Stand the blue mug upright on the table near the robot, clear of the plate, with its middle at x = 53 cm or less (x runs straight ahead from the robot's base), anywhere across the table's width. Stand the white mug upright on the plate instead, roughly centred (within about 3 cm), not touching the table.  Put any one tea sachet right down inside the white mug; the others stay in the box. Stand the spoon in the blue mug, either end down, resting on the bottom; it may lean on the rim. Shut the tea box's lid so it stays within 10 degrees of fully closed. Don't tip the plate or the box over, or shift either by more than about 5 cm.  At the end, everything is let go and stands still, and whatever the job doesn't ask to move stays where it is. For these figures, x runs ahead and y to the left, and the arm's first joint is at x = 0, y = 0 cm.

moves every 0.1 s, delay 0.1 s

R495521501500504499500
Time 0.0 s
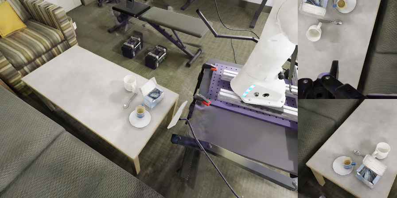C554 R488558378482598499455491411088e617474358

R489542503499507498500
R488563504499511498500
R488576505500513498500
R491581505500514497500
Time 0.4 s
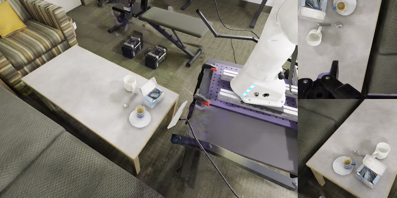C554 R486569378484599499449490414088e612473359

R493581506500514497500
R493579506500514498500
R493577507500514498500
R493577506501514498500
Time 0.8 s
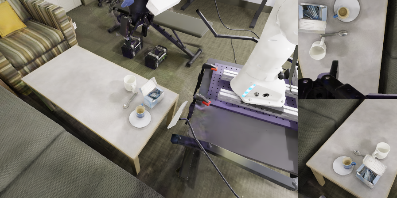C554 R485593379487599499438491422088e598473363

R493578506500514498500
R492579505500514498500
R491580504499514498500
R491580504499514498500
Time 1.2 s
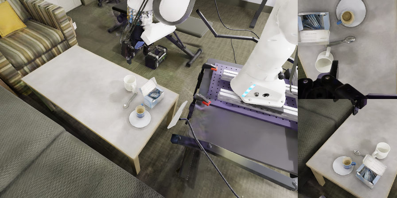C554 R485616380490599501428493431088e581477369

R489580505499514498500
R487580506499514498500
R486581505500514498500
R485582504500514498500
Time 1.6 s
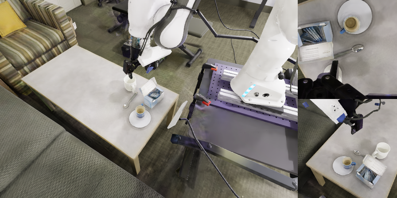C554 R485638381493600500418495442088e563486375

R485583504500514498500
R485584505500514498500
R486584506501514498500
R486584507501514498500
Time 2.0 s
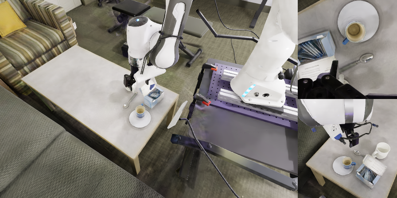C554 R485661381497600500411497454088e546501377

R486584506501514498500
R489576505501513499500
R491569504501512500500
R493556504501510500500
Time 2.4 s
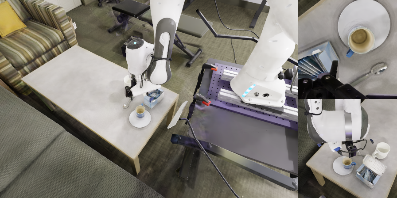C554 R484684382500600499406500466088e534519378

R494545504501508500500
R493528504501506501500
R492515504502504501500
R492505503502503502500
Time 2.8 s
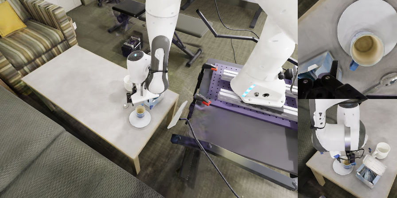C554 R485697382502600498404501472088e530531378

R493501503502502502500
R494499503
R495500503
R497500502
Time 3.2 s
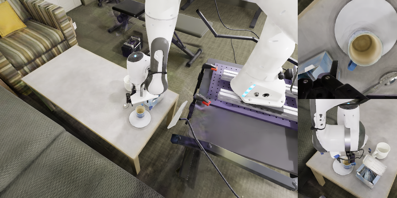C554 R484698383501600499404500473088e529532378

R498500501
hold
hold
hold
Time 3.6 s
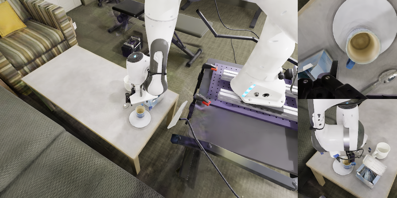C554 R483697383500600500403500474088e529532376

hold
hold
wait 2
R497514498
R494528497
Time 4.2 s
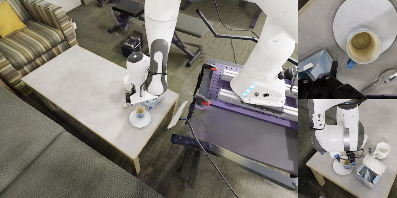C554 R483698383500600501403500474088e529533376

R496541497
R499549496
R501547496
R502541497
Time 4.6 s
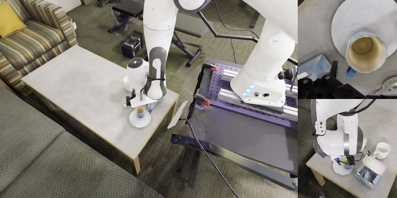C554 R483707383500600500403501474088e527541376

R500531498
R498524499
R496514499
R496507499
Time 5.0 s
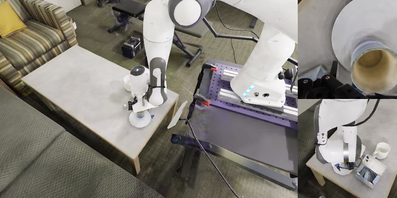C554 R485717383500600500403500475088e526550376

R496502499
R497500499
R498500499
hold
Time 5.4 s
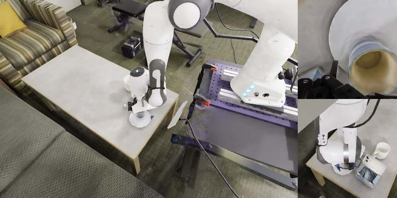C554 R484718383500600500403500475088e526552376

hold
hold
hold
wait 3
R501500500500499499460
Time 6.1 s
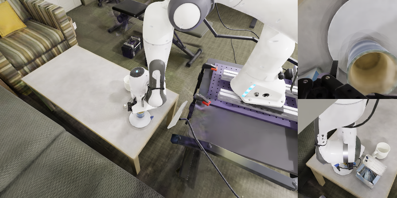C554 R484718382500600500403500475088e526552376

R501499500500500499460
R501499500500500499460
R501499500500500499460
R501500500500500499460
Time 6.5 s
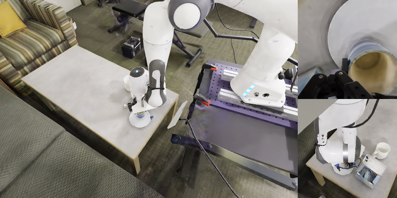C554 R484718382500600500403500474064e526552376

R501500500500500499460
R501500500500500499460
R501500500500500499460
hold
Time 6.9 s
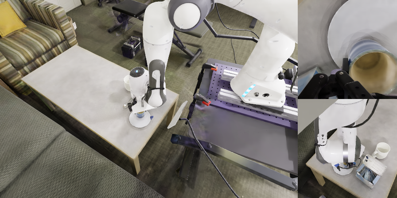C554 R484718382500600500403500474063e526552376

hold
hold
hold
R503492498500499500490
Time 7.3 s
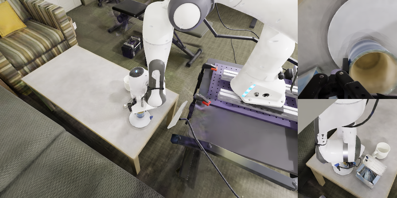C554 R484718382500600500403500474063e526552376

R505484497
R500474488500496500490
R495465480500494500490
R483460462500490500490
R475458448500487500490
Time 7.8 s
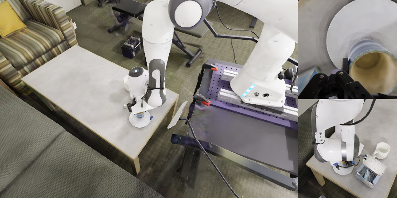C554 R482715379500600500404500470063e526549373

R469465436500486500490
R466474431499485500490
R464491433499486500490
R462506439499486500490
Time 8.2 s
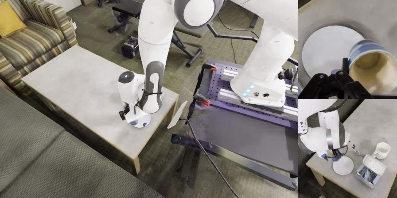C554 R473707361501600500410501457063e526544363

R469521455500488501490
R475535468500489501490
R485540484500492502490
R491539495500493502490
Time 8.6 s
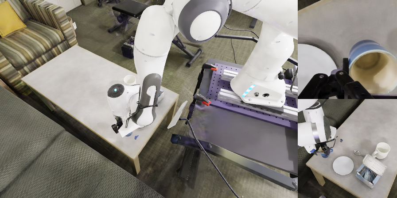C554 R466710346502600500416502447063e526549355

R493529501500496502490
R492518503499497502490
R490509503499498503490
R490504503
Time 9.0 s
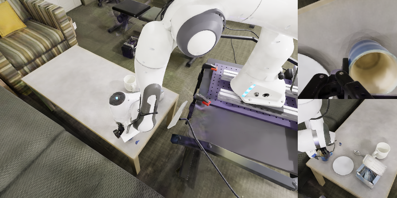C554 R467719345503600500418502443063e526558354

R491501503
R492501503
R493501503
R494501503
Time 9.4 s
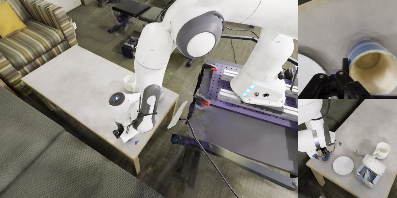C554 R466719345502600500418502443063e526559354

R494501502
R496501501
R497501498
R499501497
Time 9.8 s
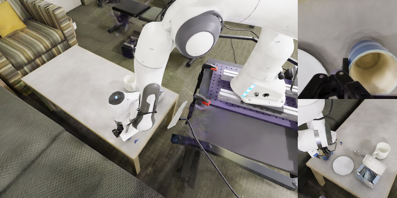C554 R465720346501600500419501442063e526560355

R500501497
R500501497
R501500498
hold
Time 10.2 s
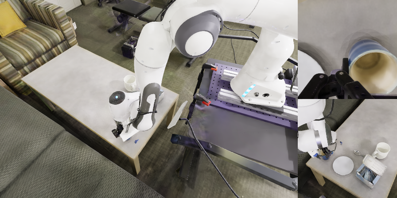C554 R464720345500600499419500442063e526560356

hold
hold
hold
R501499500501501499521
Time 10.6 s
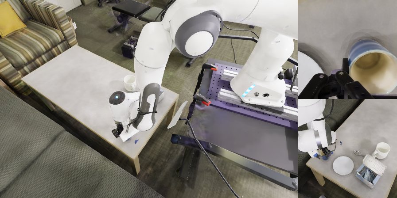C554 R464720345500600499418499442063e526560356

R501498500501501499521
R505490501501500499521
R509482501501500499514
R510468505501499499500
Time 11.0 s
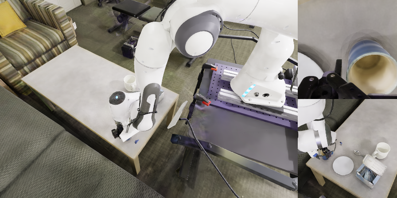C554 R464720345500600499418499443082e526559356

R510454508501497499500
R505442527502494499500
R501435547502491498500
R500439568502488498460
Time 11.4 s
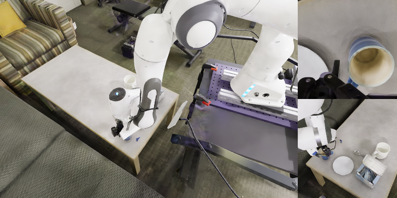C554 R464712347499600500419499441084e526552358

R502446580502487497460
R506456585502486495461
R508464583501486495471
R507469579501486495481
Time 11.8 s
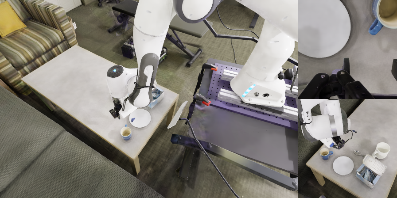C554 R461700369498600502425499433056e526542369

R506473576500486495491
R505477575500485495500
R502479575500485495500
R499483577500485495500
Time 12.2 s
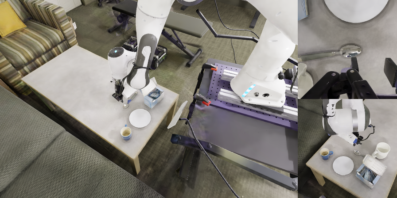C554 R461695394499600503434501425042e529538384

R497487578501485495500
R494493578501486496500
R492500577500486496500
R489518565500487497500
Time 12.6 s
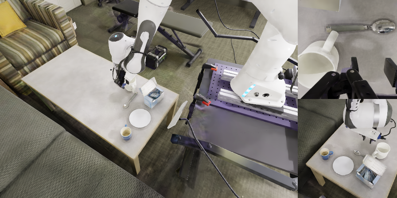C554 R460691418500600505443504418042e533539396

R486533555499488497500
R491544532499491498500
R496551514499494498500
R499546502499496498500
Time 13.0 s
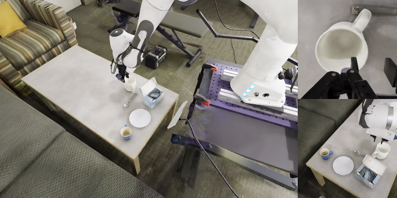C554 R459698433501600505450505414042e535550403

R500537498500496498500
R497522501500496499500
R495510503501496499500
R494503504501497499500
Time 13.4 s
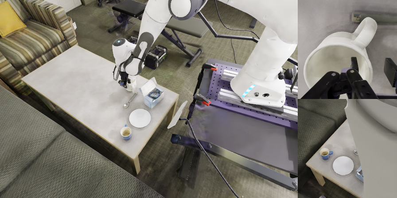C554 R461710432502600504451505413042e535561403

R495500504501497499500
R497499503500497499500
R498499503500497499500
R499499503500497498500
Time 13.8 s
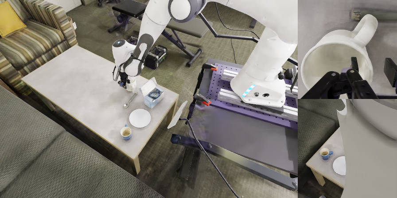C554 R460711432502600504451504413042e535562403

R498498503500497498500
R499498503500497498500
R500498502500497498500
hold
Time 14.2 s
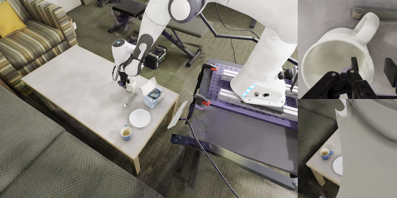C554 R459711433502600505452505412042e535563403

hold
hold
hold
hold
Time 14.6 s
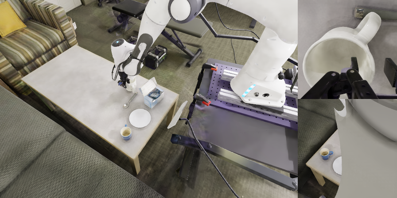C554 R460711433503600505454505411042e535563403

hold
hold
hold
R500500501500501500460
R500500501500500500460
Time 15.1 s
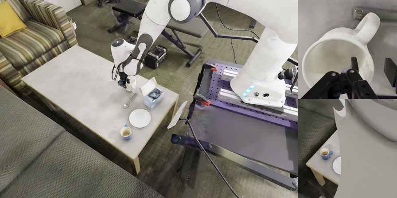C554 R460711433503600504453505412040e535563403

R500500501500500500462
R500500501501500500471
R500500501501500500481
R500500500500500500491
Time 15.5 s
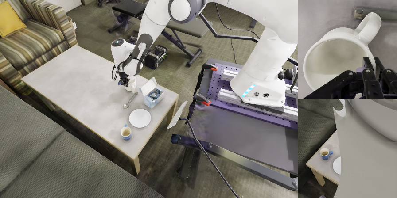C554 R460711433503600504453505412008e535563403

R500500498500500500493
R500500498500501500493
R500500498500501500493
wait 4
R503495498
R506489496
R503482493
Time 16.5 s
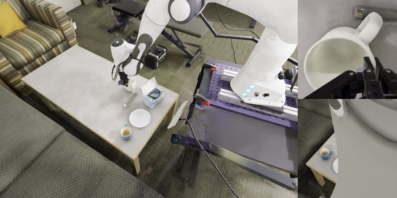C554 R460711433503600505453506412007e535563402

R500474490
R490466479
R481459469
R478456454
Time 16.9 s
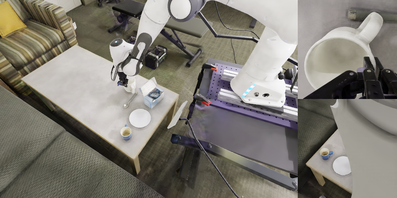C554 R458708429503600504453505412007e534560400

R480455443501500499493
R492460435
R504465432
R519472434502500498493
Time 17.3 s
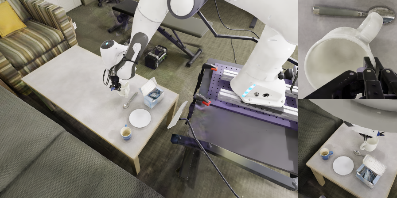C554 R450700411502600505453505412007e530553392

R529476438503500498493
R538481443503500499493
R543484445
R549488449
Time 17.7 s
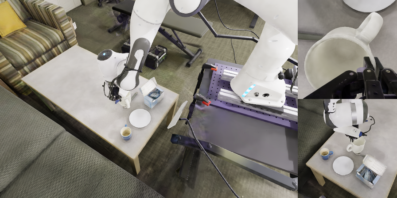C554 R455698390505600506453507412007e527545381

R552491451502500501493
R552497457
R549502462502499501493
R539507474
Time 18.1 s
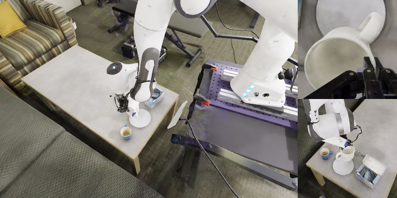C554 R469701373506600507453509412007e527541370

R529511483
R516512493
R508515499
R502511502
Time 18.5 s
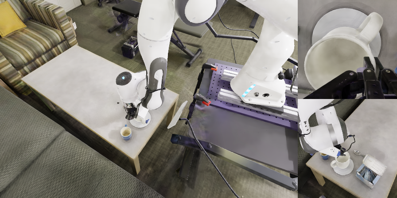C554 R478706367507599508453511412007e526541364

R498507502
R495503501500499503493
R493501499500499503493
R493499498500499503493
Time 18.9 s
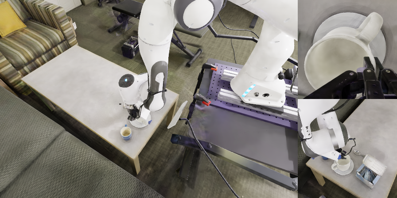C554 R480709368507599508453511412007e526544364

R494499498
R495499499
R495499499
R495499499
R496499499
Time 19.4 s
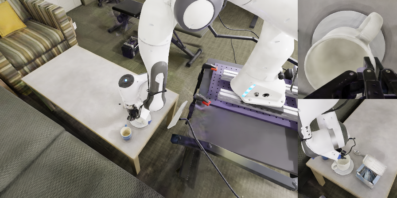C554 R479709367506599508453510412007e526544363

R498499499
hold
hold
hold
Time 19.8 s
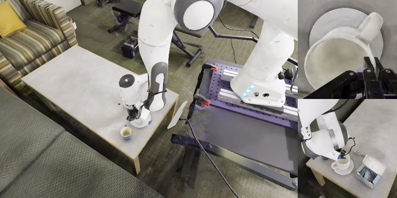C554 R478709367505600508453509412007e526545363

hold
hold
hold
R501498500500500500523
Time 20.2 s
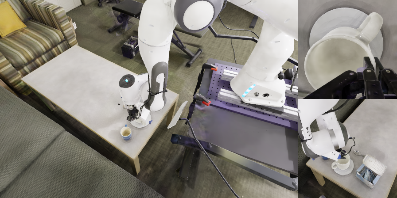C554 R478709367505600508454510412007e526545363

R501497500500500500523
R505486500500500500522
R509475500500500499512
R514456507500500500500
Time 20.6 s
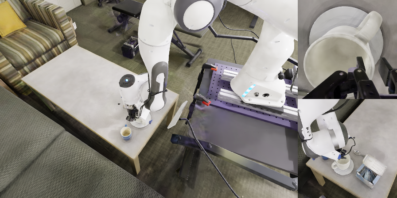C554 R478709367504600508454509412028e526543363

R518441514500499501500
R529443532499497503500
R540451547499495504500
R551471558498494505478
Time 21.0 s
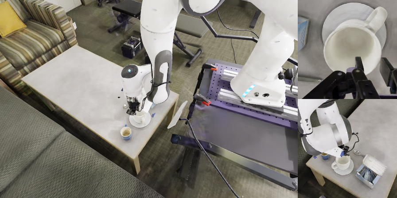C554 R480697373500600509454508412030e528534365

R556488563497493505478
R556505562496493505481
R551516559497493505491
R542523550497493505500
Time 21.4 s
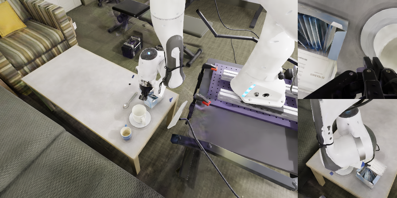C554 R494693392494599508458505410008e530529374

R535529542498493504500
R527530531498494504500
R520528524499494503500
R509521514499495502500
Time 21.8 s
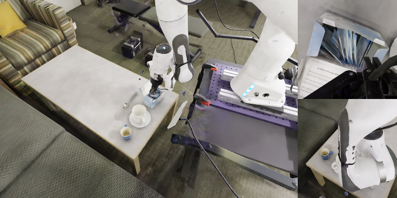C554 R506699405489599506461501408008e530535384

R502514508500496502500
R497509503500496501500
R496506502500497501500
R497505502500497501500
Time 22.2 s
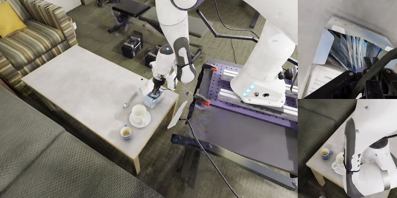C554 R508702407488599505462500408008e530540387

R498505502500497500500
R499505501
R500504501
R500503501
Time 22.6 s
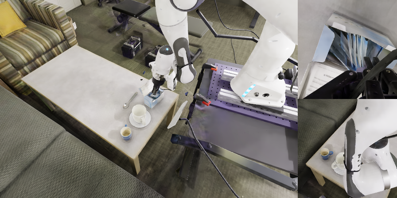C554 R507702408487599506464501407008e530540387

hold
hold
hold
hold
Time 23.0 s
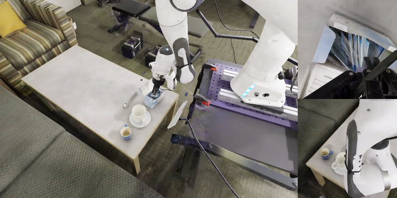C554 R507703408487599505465500406008e530541388

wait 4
R501504500
R501509499
R501513499
R501516500
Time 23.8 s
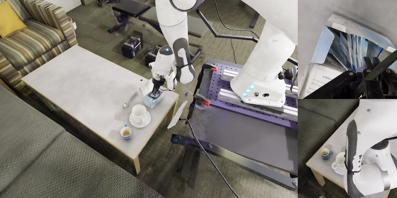C554 R507704407487599505465500406008e530542388

R500517501
R499516501
R499515501
R499514501
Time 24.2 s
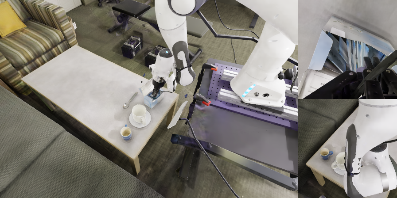C554 R508707407488599504465500406008e529545388

R498514502
R498514502
R497514502
R498513501
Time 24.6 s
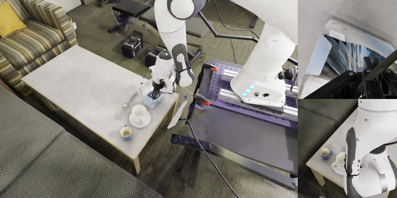C554 R508710407488599505465500406008e529547388

R498513501
R498513501e501512505
R498513501e501512505
R498512501
R498512501
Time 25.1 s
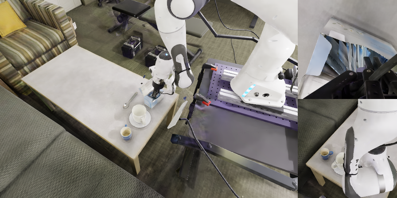C554 R508710407488599505465500406008e529547389

R498512501
R498512501
R498512501
R498512501
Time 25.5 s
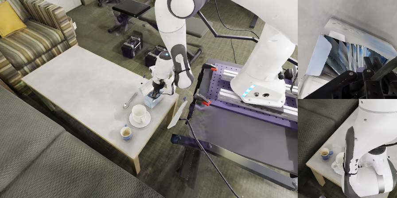C554 R508710407488599505465500406008e529547389

R498512501
R498512501
R498512501
R498512501
R498503501
R498494501
R499494501
R500495501
R501496501
R501496501
R501496501
R501496501
R501496501
R501496501
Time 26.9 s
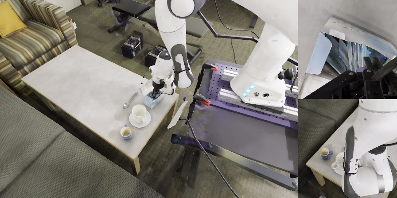C554 R507710407487599505465500406008e529547389

R501496500
R502497500
R502497499
R502498499
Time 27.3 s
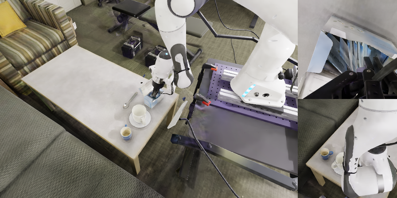C554 R507709408487599505464500407008e530546390

hold
hold
hold
hold
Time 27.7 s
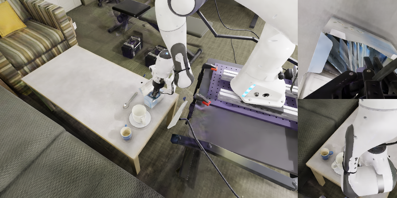C554 R508709407487599505464500407008e530546390

hold
R500502501
R500503501
R500505501
R500508501
R499511501
R499514501
R498516501
R497517502
R497516502
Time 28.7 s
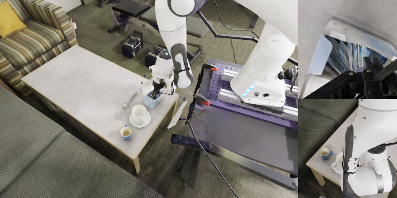C554 R508709407488599505464500407008e530546390

R497514502
R497512502
R497511502
R497510502
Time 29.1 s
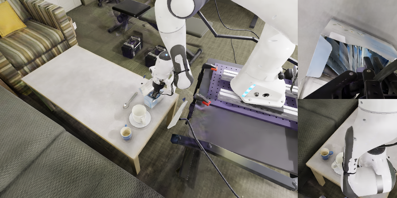C554 R508711407488599505464500407008e529548390

R498509501
R499507501
R499504500
hold
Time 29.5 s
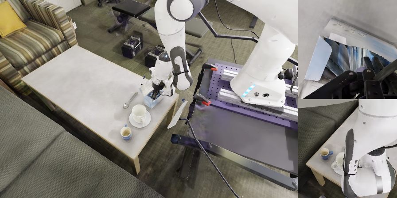C554 R507713408488599505464500407008e529550390

hold
R499498500
R500498500
R500498500
R500498500
R500498499
R500498499
R500498499
R500498499
R500498499500500501492
R500498499500500501492
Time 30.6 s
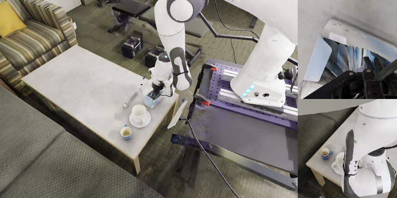C554 R507714408488599505465500407007e529551390

R500498499500500501495
R501498499
R501498500
hold
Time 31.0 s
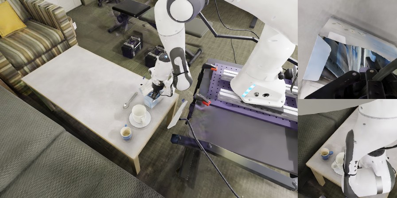C554 R507714408487599505465500406002e529551390

hold
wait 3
R502492501
R503485500
R503477500
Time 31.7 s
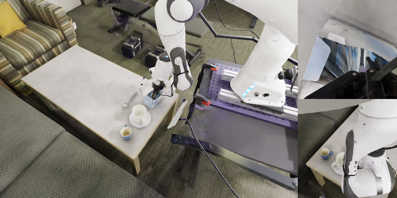C554 R507713407487599505464500407001e529550390

R503471500
R503466499
R503462499
R504458498
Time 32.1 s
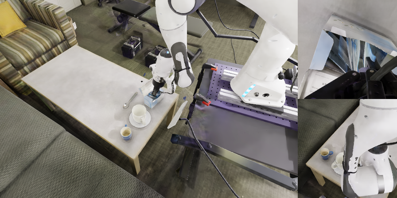C554 R507706408486599505463499407001e530543390

R504455498
R506450497500500498498
R507446496500502497498
R503443491500505496498
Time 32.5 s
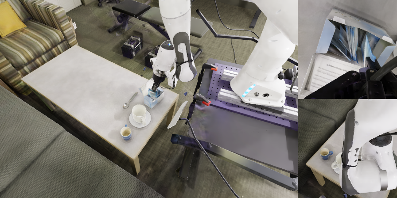C554 R507694408484599505461499408001e532532389

R498442485500507496498
R483456468500510496498
R471472452500513496498
R462490439500515496498
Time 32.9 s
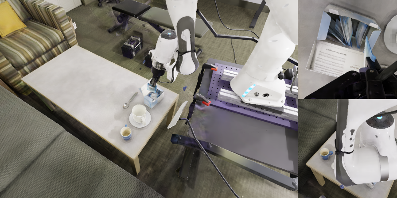C554 R504680404485599506455499411001e536518384

R457504431500515496498
R459512437500514497498
R461516445500514498498
R468519460501512498498
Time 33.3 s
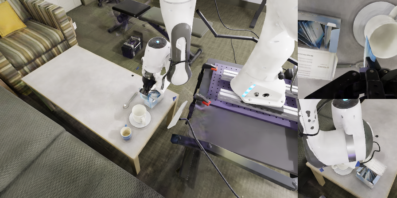C554 R492678384487599507443498418001e536515369

R475522471501510498498
R483521484501507498498
R489517494501504498498
R493514500501502498498
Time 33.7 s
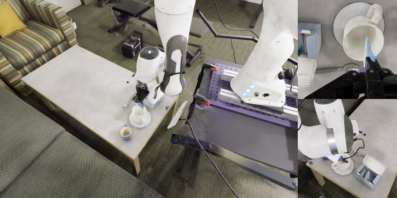C554 R486680374487599508436498423001e534517360

R494511502501502498498
R495509502
R495509502
R495508502
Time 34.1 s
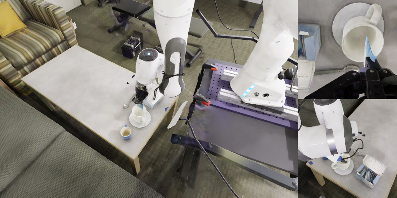C554 R486681374488599508435499424001e533519359

R496506501
R498504501
hold
hold
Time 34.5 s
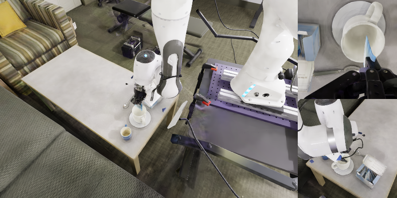C554 R484683375489599509434500425001e533520359

R501498499
R501498499
R501498499
R501498500
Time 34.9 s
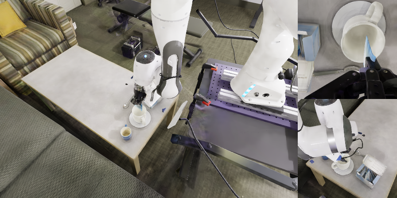C554 R484684374489599509434500425001e532521359

R501498500
R501498500
R501498500
R501498500
R498505501
R495511501
R494522502
R493533502
R493542502
R494547501
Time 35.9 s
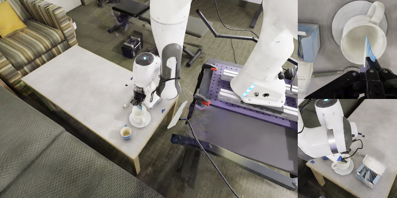C554 R484687375490599510435501424001e531524358

R494548501
R493548499
R494545498
R494543497498500503498
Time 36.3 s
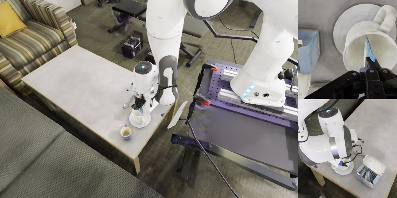C554 R485698376493599511435503424001e528534358

R495537496498500503498
R495532496498500504498
R494523496497500504498
R494516496497500504498
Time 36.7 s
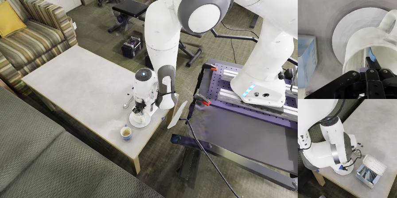C554 R485707376493599511435504424001e526542358

R494510496497501503498
R494507496497501503498
R494506496497501503498
R496506496497501503498
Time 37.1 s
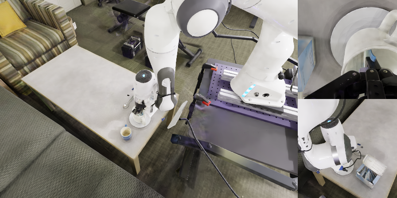C554 R485708376492599511435504424001e526544358

R497506497498500503498
R498505498
R499503499
hold
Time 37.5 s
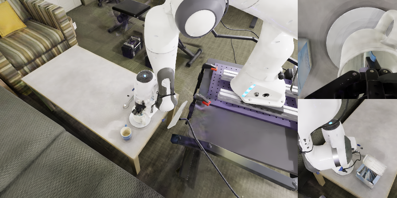C554 R484710375490599509434500425001e526546359

hold
hold
hold
hold
hold
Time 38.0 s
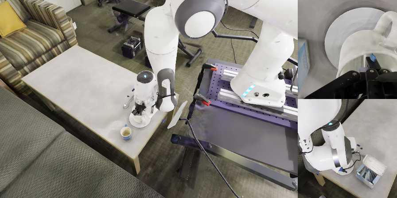C554 R484710375490599509434500425001e526546359

R500498501500500500514
R500497501500500500509
R503490501500500500507
R507483501
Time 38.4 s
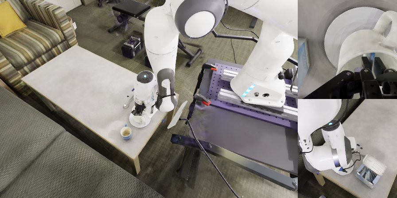C554 R483710375489599509435500424012e526546359

R509470501
R512458501
R512446516498504495500
R513437530495507492500
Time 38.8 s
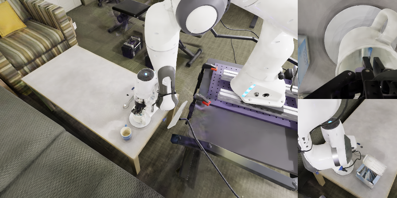C554 R483706375488599509435499424010e526542361

R517440548493510489525
R520444559491511488525
R521456566490510488522
R522466566490510488513
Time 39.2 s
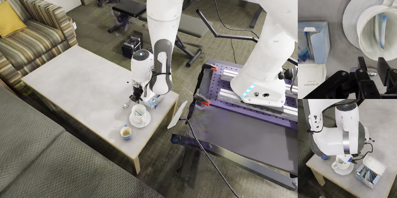C554 R484692389495600504427499432028e530529375

R516493550492507490500
R507516533494504492500
R503532513496501494500
R501543499498500495500
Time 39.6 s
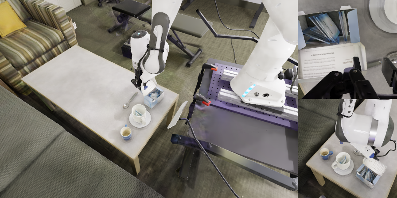C554 R488688407502600497421499439036e537525393

R502544494499499496500
R503539495499499497500
R501527499
R499516501
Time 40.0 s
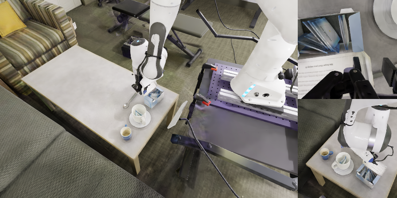C554 R489699406504600495421500439036e534533396

R498509501
R499505501
R500504501
R502503500
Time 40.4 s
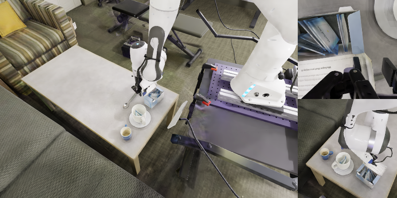C554 R488702407504600495421500439036e534537396

R502503500
R502503500
R502502500
R502502500
R502501500
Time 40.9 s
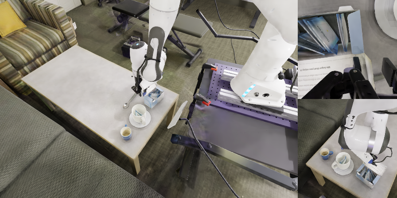C554 R488702406504600495422500438036e534537396

R502501501
R502500501
R502500501
R502499502
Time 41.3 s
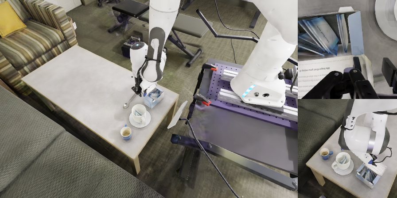C554 R488703406504600495422500437036e534538396

R502499501
hold
hold
hold
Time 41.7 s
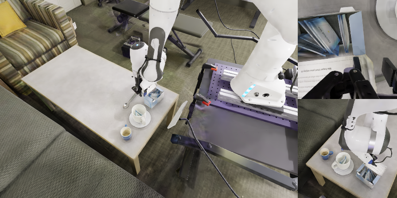C554 R488703407505600495421501438036e534538396

hold
R500499500500500500464
R500499500500500500464
R500499500500500500467
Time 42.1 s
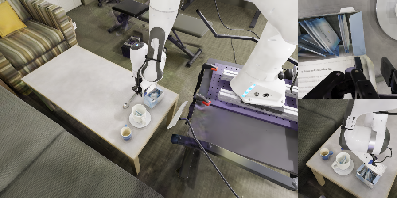C554 R488703407505600495421501438027e534538396

R500499500500500500477
R500499500500500500487
R500499500500500500494
R500499500500500500494
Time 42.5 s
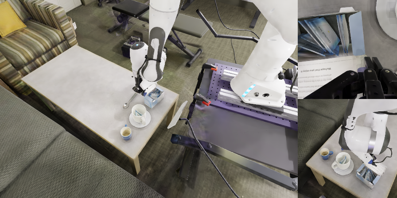C554 R488703407505600495421501438006e533538396

R500499500500500500494
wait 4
R501498499502500502495
R503497499504500504495
R504496498508500508495
R505495497512499512495
R506496495514499515495
R506497494515499516495
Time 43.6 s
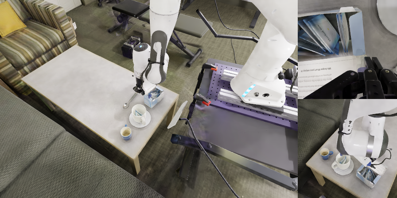C554 R488702407498600502421500438005e532538391

R505499495515500516495
R504502497515500516495
R503504499513500514495
R503505500512500513495
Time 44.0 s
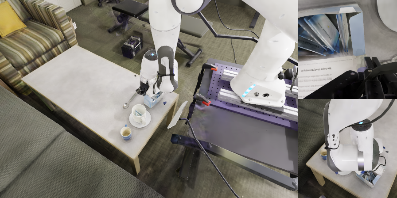C554 R489702405485598515422497438005e527540376

R503503502510500511495
R503502503508500509495
R502500504506500506495
R502500505504501505495
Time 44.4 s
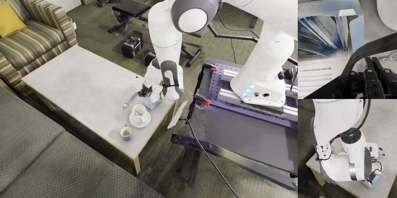C554 R490703403477595522422496437005e526546366

R501499506503501504495
R501499506503500503495
R502500505503500503495
R502500504503500502495
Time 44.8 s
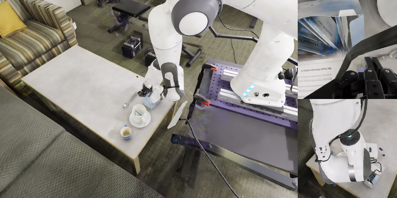C554 R490702404476594523422495438005e525547365

R502501502
hold
hold
hold
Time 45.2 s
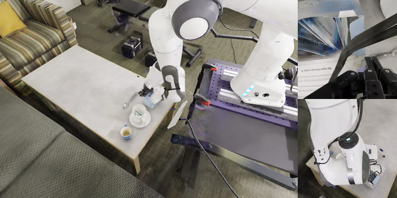C554 R490703405474593526422495438005e525548363

hold
hold
hold
hold
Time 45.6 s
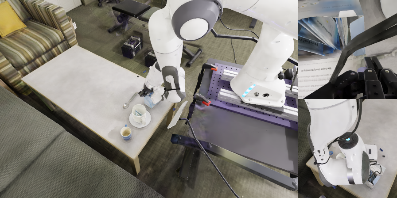C554 R490703405474593526422496438005e525548363

hold
hold
R500498500499500500514
R500497500499500500511
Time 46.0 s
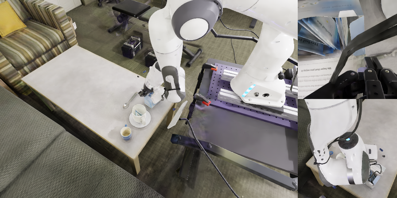C554 R490703405474593526422496437005e525548363

R505489496495497495510
R509482491491494489500
R516467484486491483500
R520453480483489479500
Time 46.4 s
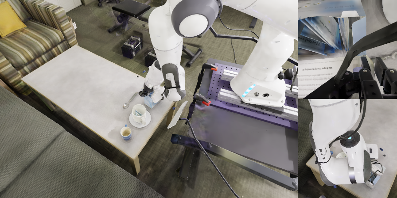C554 R491702404477595523424497435016e526545366

R517439486484491482500
R515432493487493485500
R505442511492495490500
R497457524495496494500
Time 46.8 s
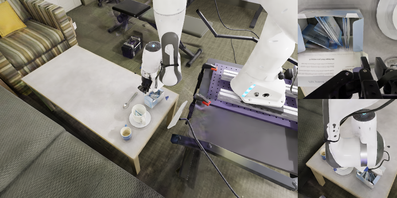C554 R493689403491599509429500429016e532527381

R487479541497497496500
R481498553498498497500
R477515558498499497500
R474527558
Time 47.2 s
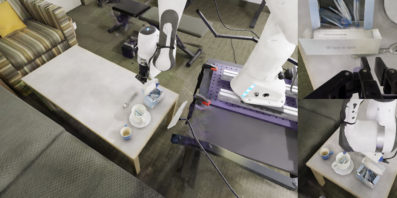C554 R490681415494600506430500428016e539519392

R480542544
R487553530
R497554510
R505550496
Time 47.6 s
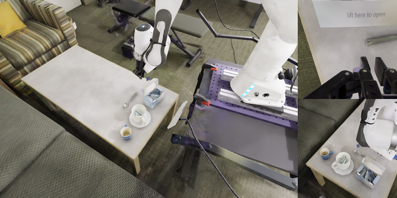C554 R486689429495600505430500429016e539528402

R511533485
R514517480
R518499478
R522486476
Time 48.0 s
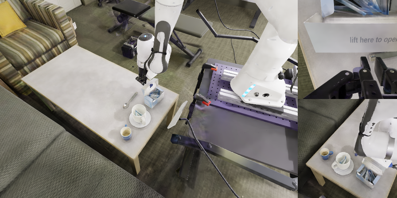C554 R490699426496600503431500428016e537536403

R530482472
R537479467
R535486469
R531494473
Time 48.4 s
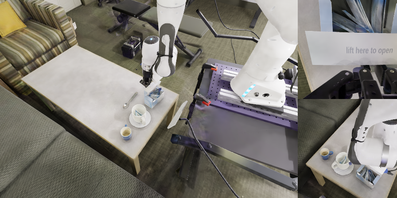C554 R497698418495600504432499427016e536534399

R524504480
R519513484
R514519489
R510524492
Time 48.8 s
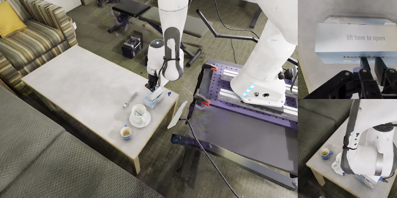C554 R504699412496600504433500426016e534533395

R507524494
R503522497
R499519499501502501500
R497516500502502501500
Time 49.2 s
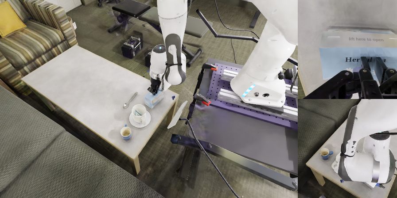C554 R508705409496600503433500426016e533538394

R496511500502502501500
R496508500501502501500
R496505500501503501500
R496504500501503501500
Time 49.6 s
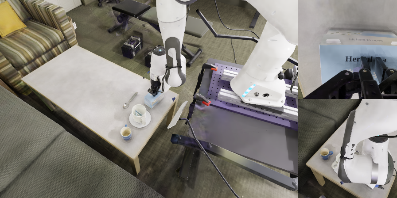C554 R508707409496600504433500426016e532540394

R497504500501503501500
R497504500501503501500
R498504500
R499503500
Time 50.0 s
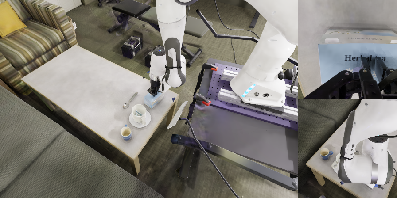C554 R507707409496600504432500427016e532541393

R499503499
R499503499
R499503499
R499503499
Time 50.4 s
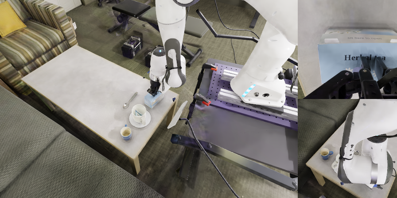C554 R507707409496600505431501428016e531541392

R499503499
R499503499
R499503499
R499503499
R499503499
R500493499500503500524
R501483498500506500524
R492477498500513500521
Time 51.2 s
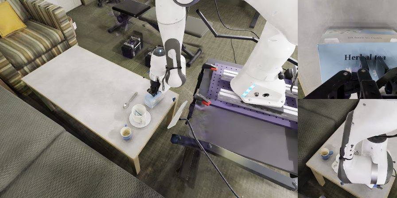C554 R507707410495600505430500429023e531541392

R485471499500519500512
R473468500500526499500
R466468500499530498500
R460473499499533497500
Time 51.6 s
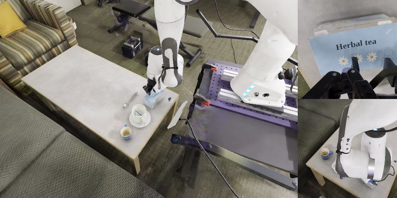C554 R501703411494599508417499444040e531538389

R457478498498534497500
R456486498498535497500
R457493499498535497500
R458500501498535497500
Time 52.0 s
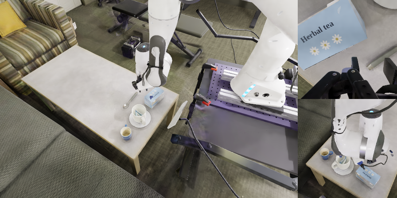C554 R487699411496599510403499476040e529536382

R458508503499535497500
R459517504499535497500
R460524505500535498500
R462531505500535498500
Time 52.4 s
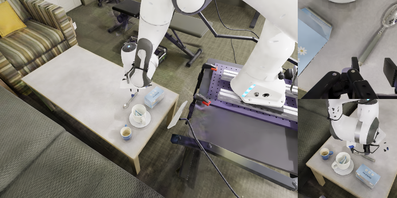C554 R473699412500599510401498512040e527541376

R464536505499535498500
R475545504499528498500
R485552504499522498500
R497554504499514497500
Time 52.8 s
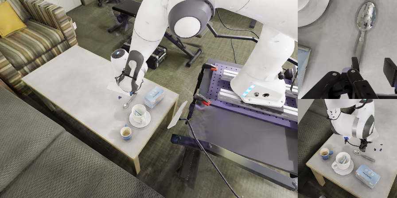C554 R463709412502599511410498543040e526554372

R504552503498508497500
R506542503498504497500
R505533503498502498500
R502519504497502498500
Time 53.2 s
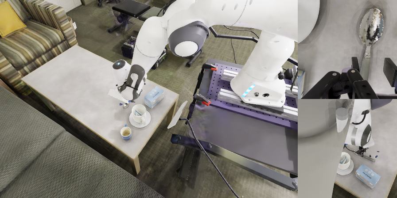C554 R464724411504599511413498549040e527569371

R501510505497502498500
R500503505497502498500
R501501506497502498500
R502499505497502497500
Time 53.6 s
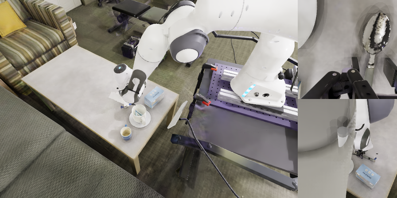C554 R464728411503599512413497549040e528575371

R504499506497503497500
R505498505497503497500
R505498505497502497500
R506498505497502497500
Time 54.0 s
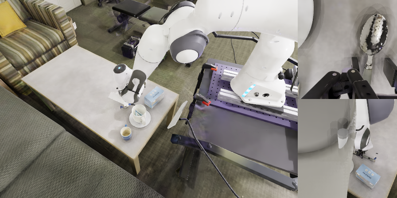C554 R463728411503599512413497549040e528575372

R506498505497502497500
R505498505497502497500
R503498503497501498500
R501498501
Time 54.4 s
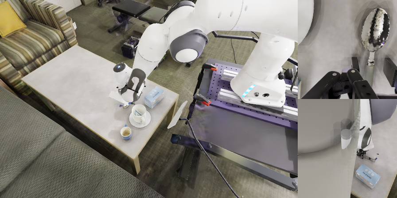C554 R465728412505599510414499551040e528575373

R500498498
R499499496
R500499495
R500499496
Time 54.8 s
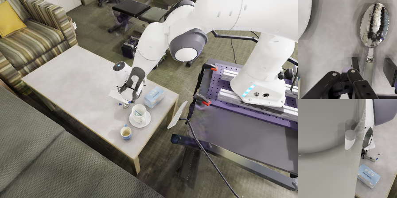C554 R465728413506599509414500552040e528575374

R500498498
R500498500
R500498501
R500498501
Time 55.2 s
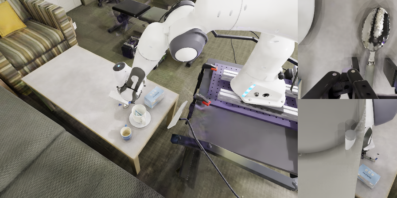C554 R465728412506599509414501551040e528575374

hold
hold
hold
R502500499
R502500500
R502500500
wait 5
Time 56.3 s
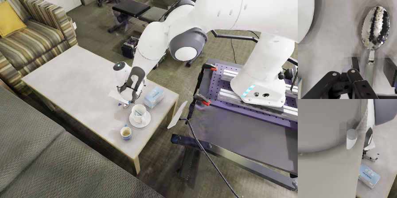C554 R465728412506600508414501551040e528575374

R500499500501500500460
R500500500501500500460
R500500500501500500463
R500500500501500500473
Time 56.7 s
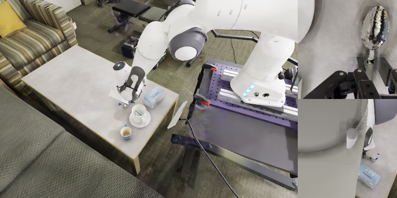C554 R465728412506599508414501551022e528575374

R500500500501500500483
R500500500501500500489
R500500500501500500489
R500500501501500500489
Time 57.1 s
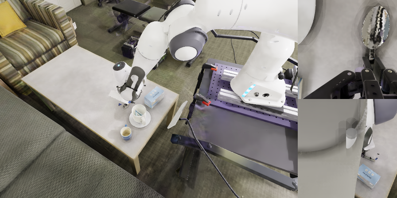C554 R465728412506599508414501551011e528575374

hold
R500500502
R500500502
R500500502
R504488500500500501490
R508476497498500501490
R504459484491497503490
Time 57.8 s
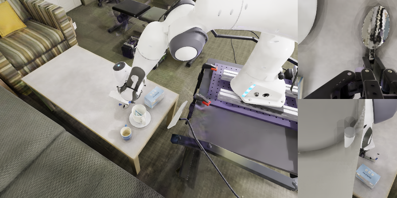C554 R466727412506599509414501551011e528573374

R499446471484495506490
R493439454477492508490
R490436447474491509490
R490437442473491510490
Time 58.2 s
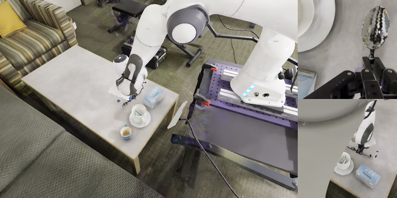C554 R465716404502600497412503547011e527559378

R490440439473490511490
R492445437473490511490
R493449436473490510490
R494452436473491510490
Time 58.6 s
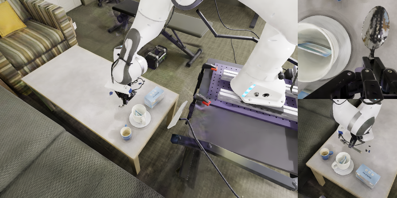C554 R461700386494596471408506538011e530545390

R493454436473491510490
R493458436473491511490
R494462436473491511490
R495471435474492511490
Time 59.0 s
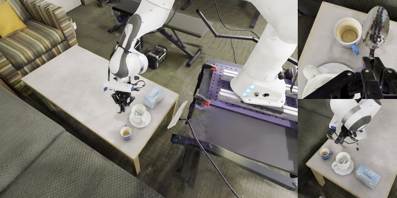C554 R461689364492584447404507527011e534540399

R494479435474493511490
R495493442476495511490
R495504451478496510490
R494511466481498509490e505546515
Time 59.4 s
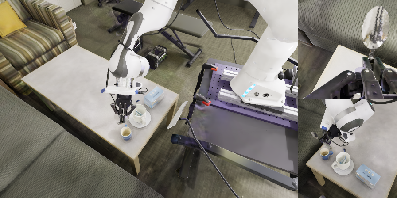C554 R464683342493569428401506516011e537544405

R491513477484500508490
R484509491488502507490
R479503500492503506490
R476498507494504505490
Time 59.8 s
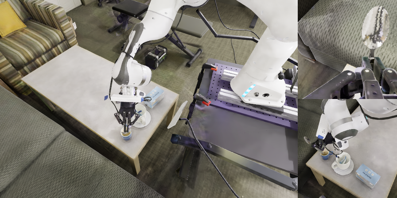C554 R469687332494560420401504511011e537553407

R476495509496504505490
R477495510496504504490
R479496510496504504490
R482498509497503503490
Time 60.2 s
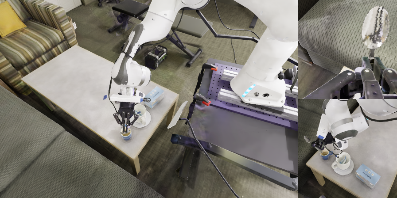C554 R466687332492558419401502512011e538555408

R489500506498502502490
R494501502
R499501499
R501501497
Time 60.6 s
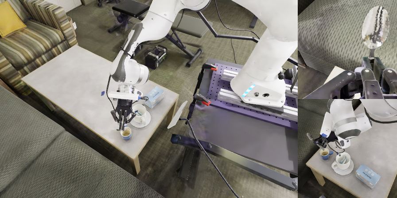C554 R463686335488556418401500514011e539556409

R501500498
hold
hold
hold
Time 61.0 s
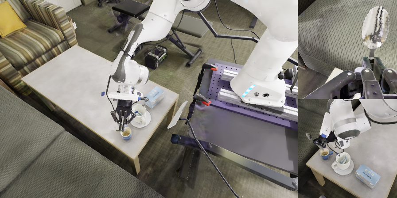C554 R462686334488555417401500514011e539557409

R498507501
R495514502
R495524503
R497534504
R502542506
R505547507
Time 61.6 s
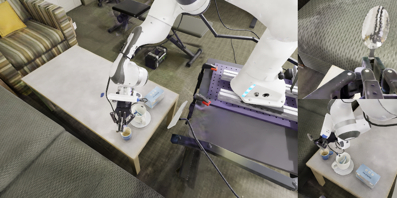C554 R461690335488555418401500515011e538561408

R506544508
R506540508e497528486
R504529506e496519487
R502519504
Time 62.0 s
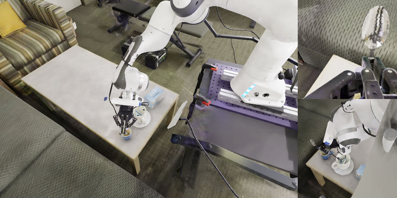C554 R463701337488555418401501515011e538569406

R500511502
R500508501
R501507501
R502506502e496500492
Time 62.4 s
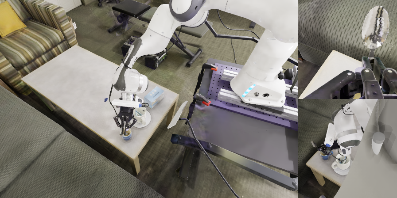C554 R463704337488555418401500514011e537571404

R503506502e496500493
R503506502
R503505502
R503503501
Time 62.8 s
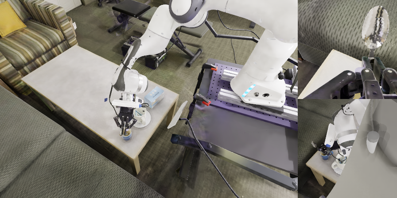C554 R463705337488555418401500514011e537571403

R502502501
hold
hold
hold
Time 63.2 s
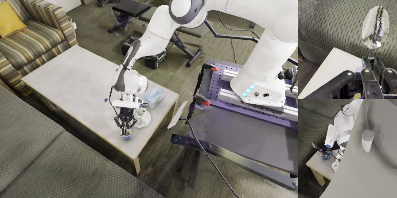C554 R463706337489556418401500514011e536572402

hold
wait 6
R501498500500500500519
R501498500500500500519
R501499500500500500519
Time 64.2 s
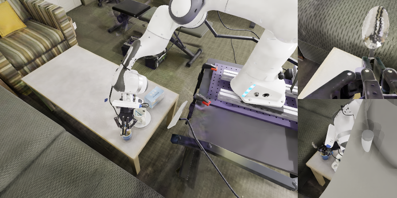C554 R463706337489556418401500514016e536572402

R501499500500500500509
hold
hold
hold
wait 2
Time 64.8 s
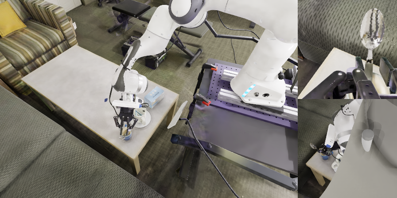C554 R463706337489556418401500514029e536571402

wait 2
R504493508
R507487516
R511475525504500500500
R513464531507500499500
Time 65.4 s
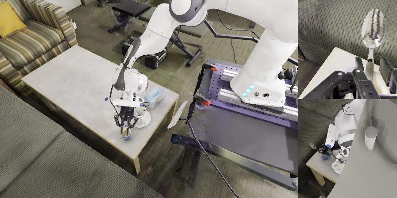C554 R464704339489556418401500514029e537568403

R511451529514500498500
R508442525520500498500
R505442516521500497540
R503445508520500496540
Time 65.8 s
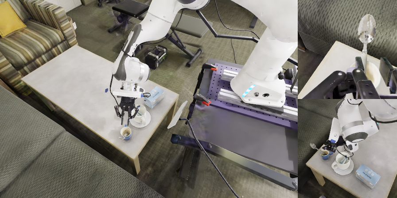C554 R465692348488564424401499514031e537554406

R501456503517500496540e495433468
R500467501515501496540e496447467
R500481501511501497537
R500492501508501498528
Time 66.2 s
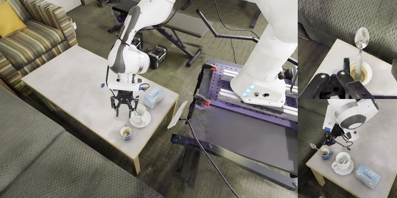C554 R465678349491574433401499513065e536535401

R500499501505502498518
R499503501503502499509
R497504500503502499500
R495503498502502500500
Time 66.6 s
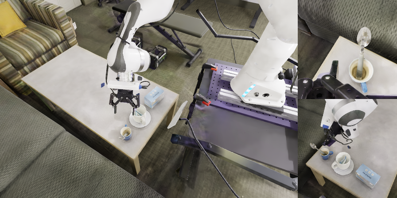C554 R466677350492576436401500512088e536531398

R495502497
R496502497
R497501497
R498501498
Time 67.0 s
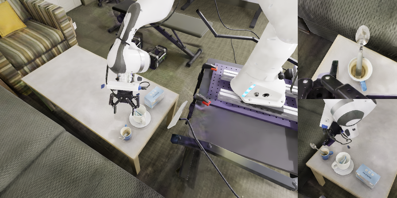C554 R465677350491577437401500514088e536531397

R498501499
hold
hold
hold
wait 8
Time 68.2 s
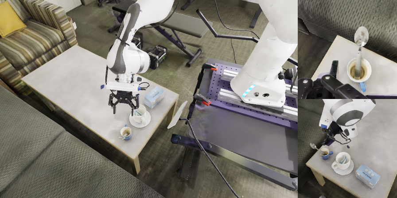C554 R465677349491577437401500514088e536531397

hold
hold
hold
hold
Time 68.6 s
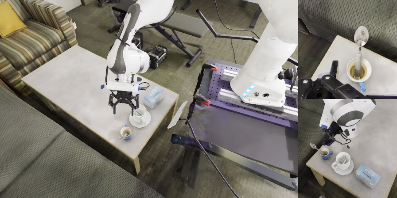C554 R465677349491577437401500514088e536531398

hold
hold
hold
hold
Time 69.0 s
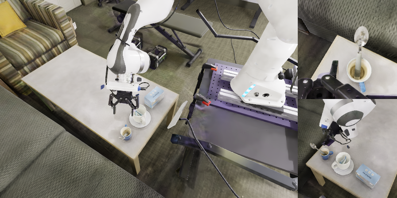C554 R465677349491577437401500514088e536531398

hold
hold
hold
hold
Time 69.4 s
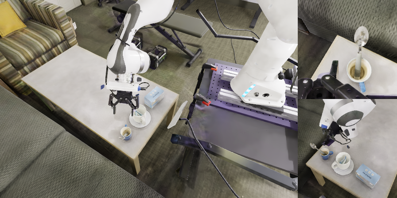C554 R465677349491577437401500514088e536531398

hold
hold
hold
hold
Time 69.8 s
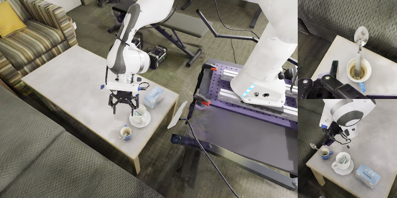C554 R465677349491577437401500514088e536531398

done
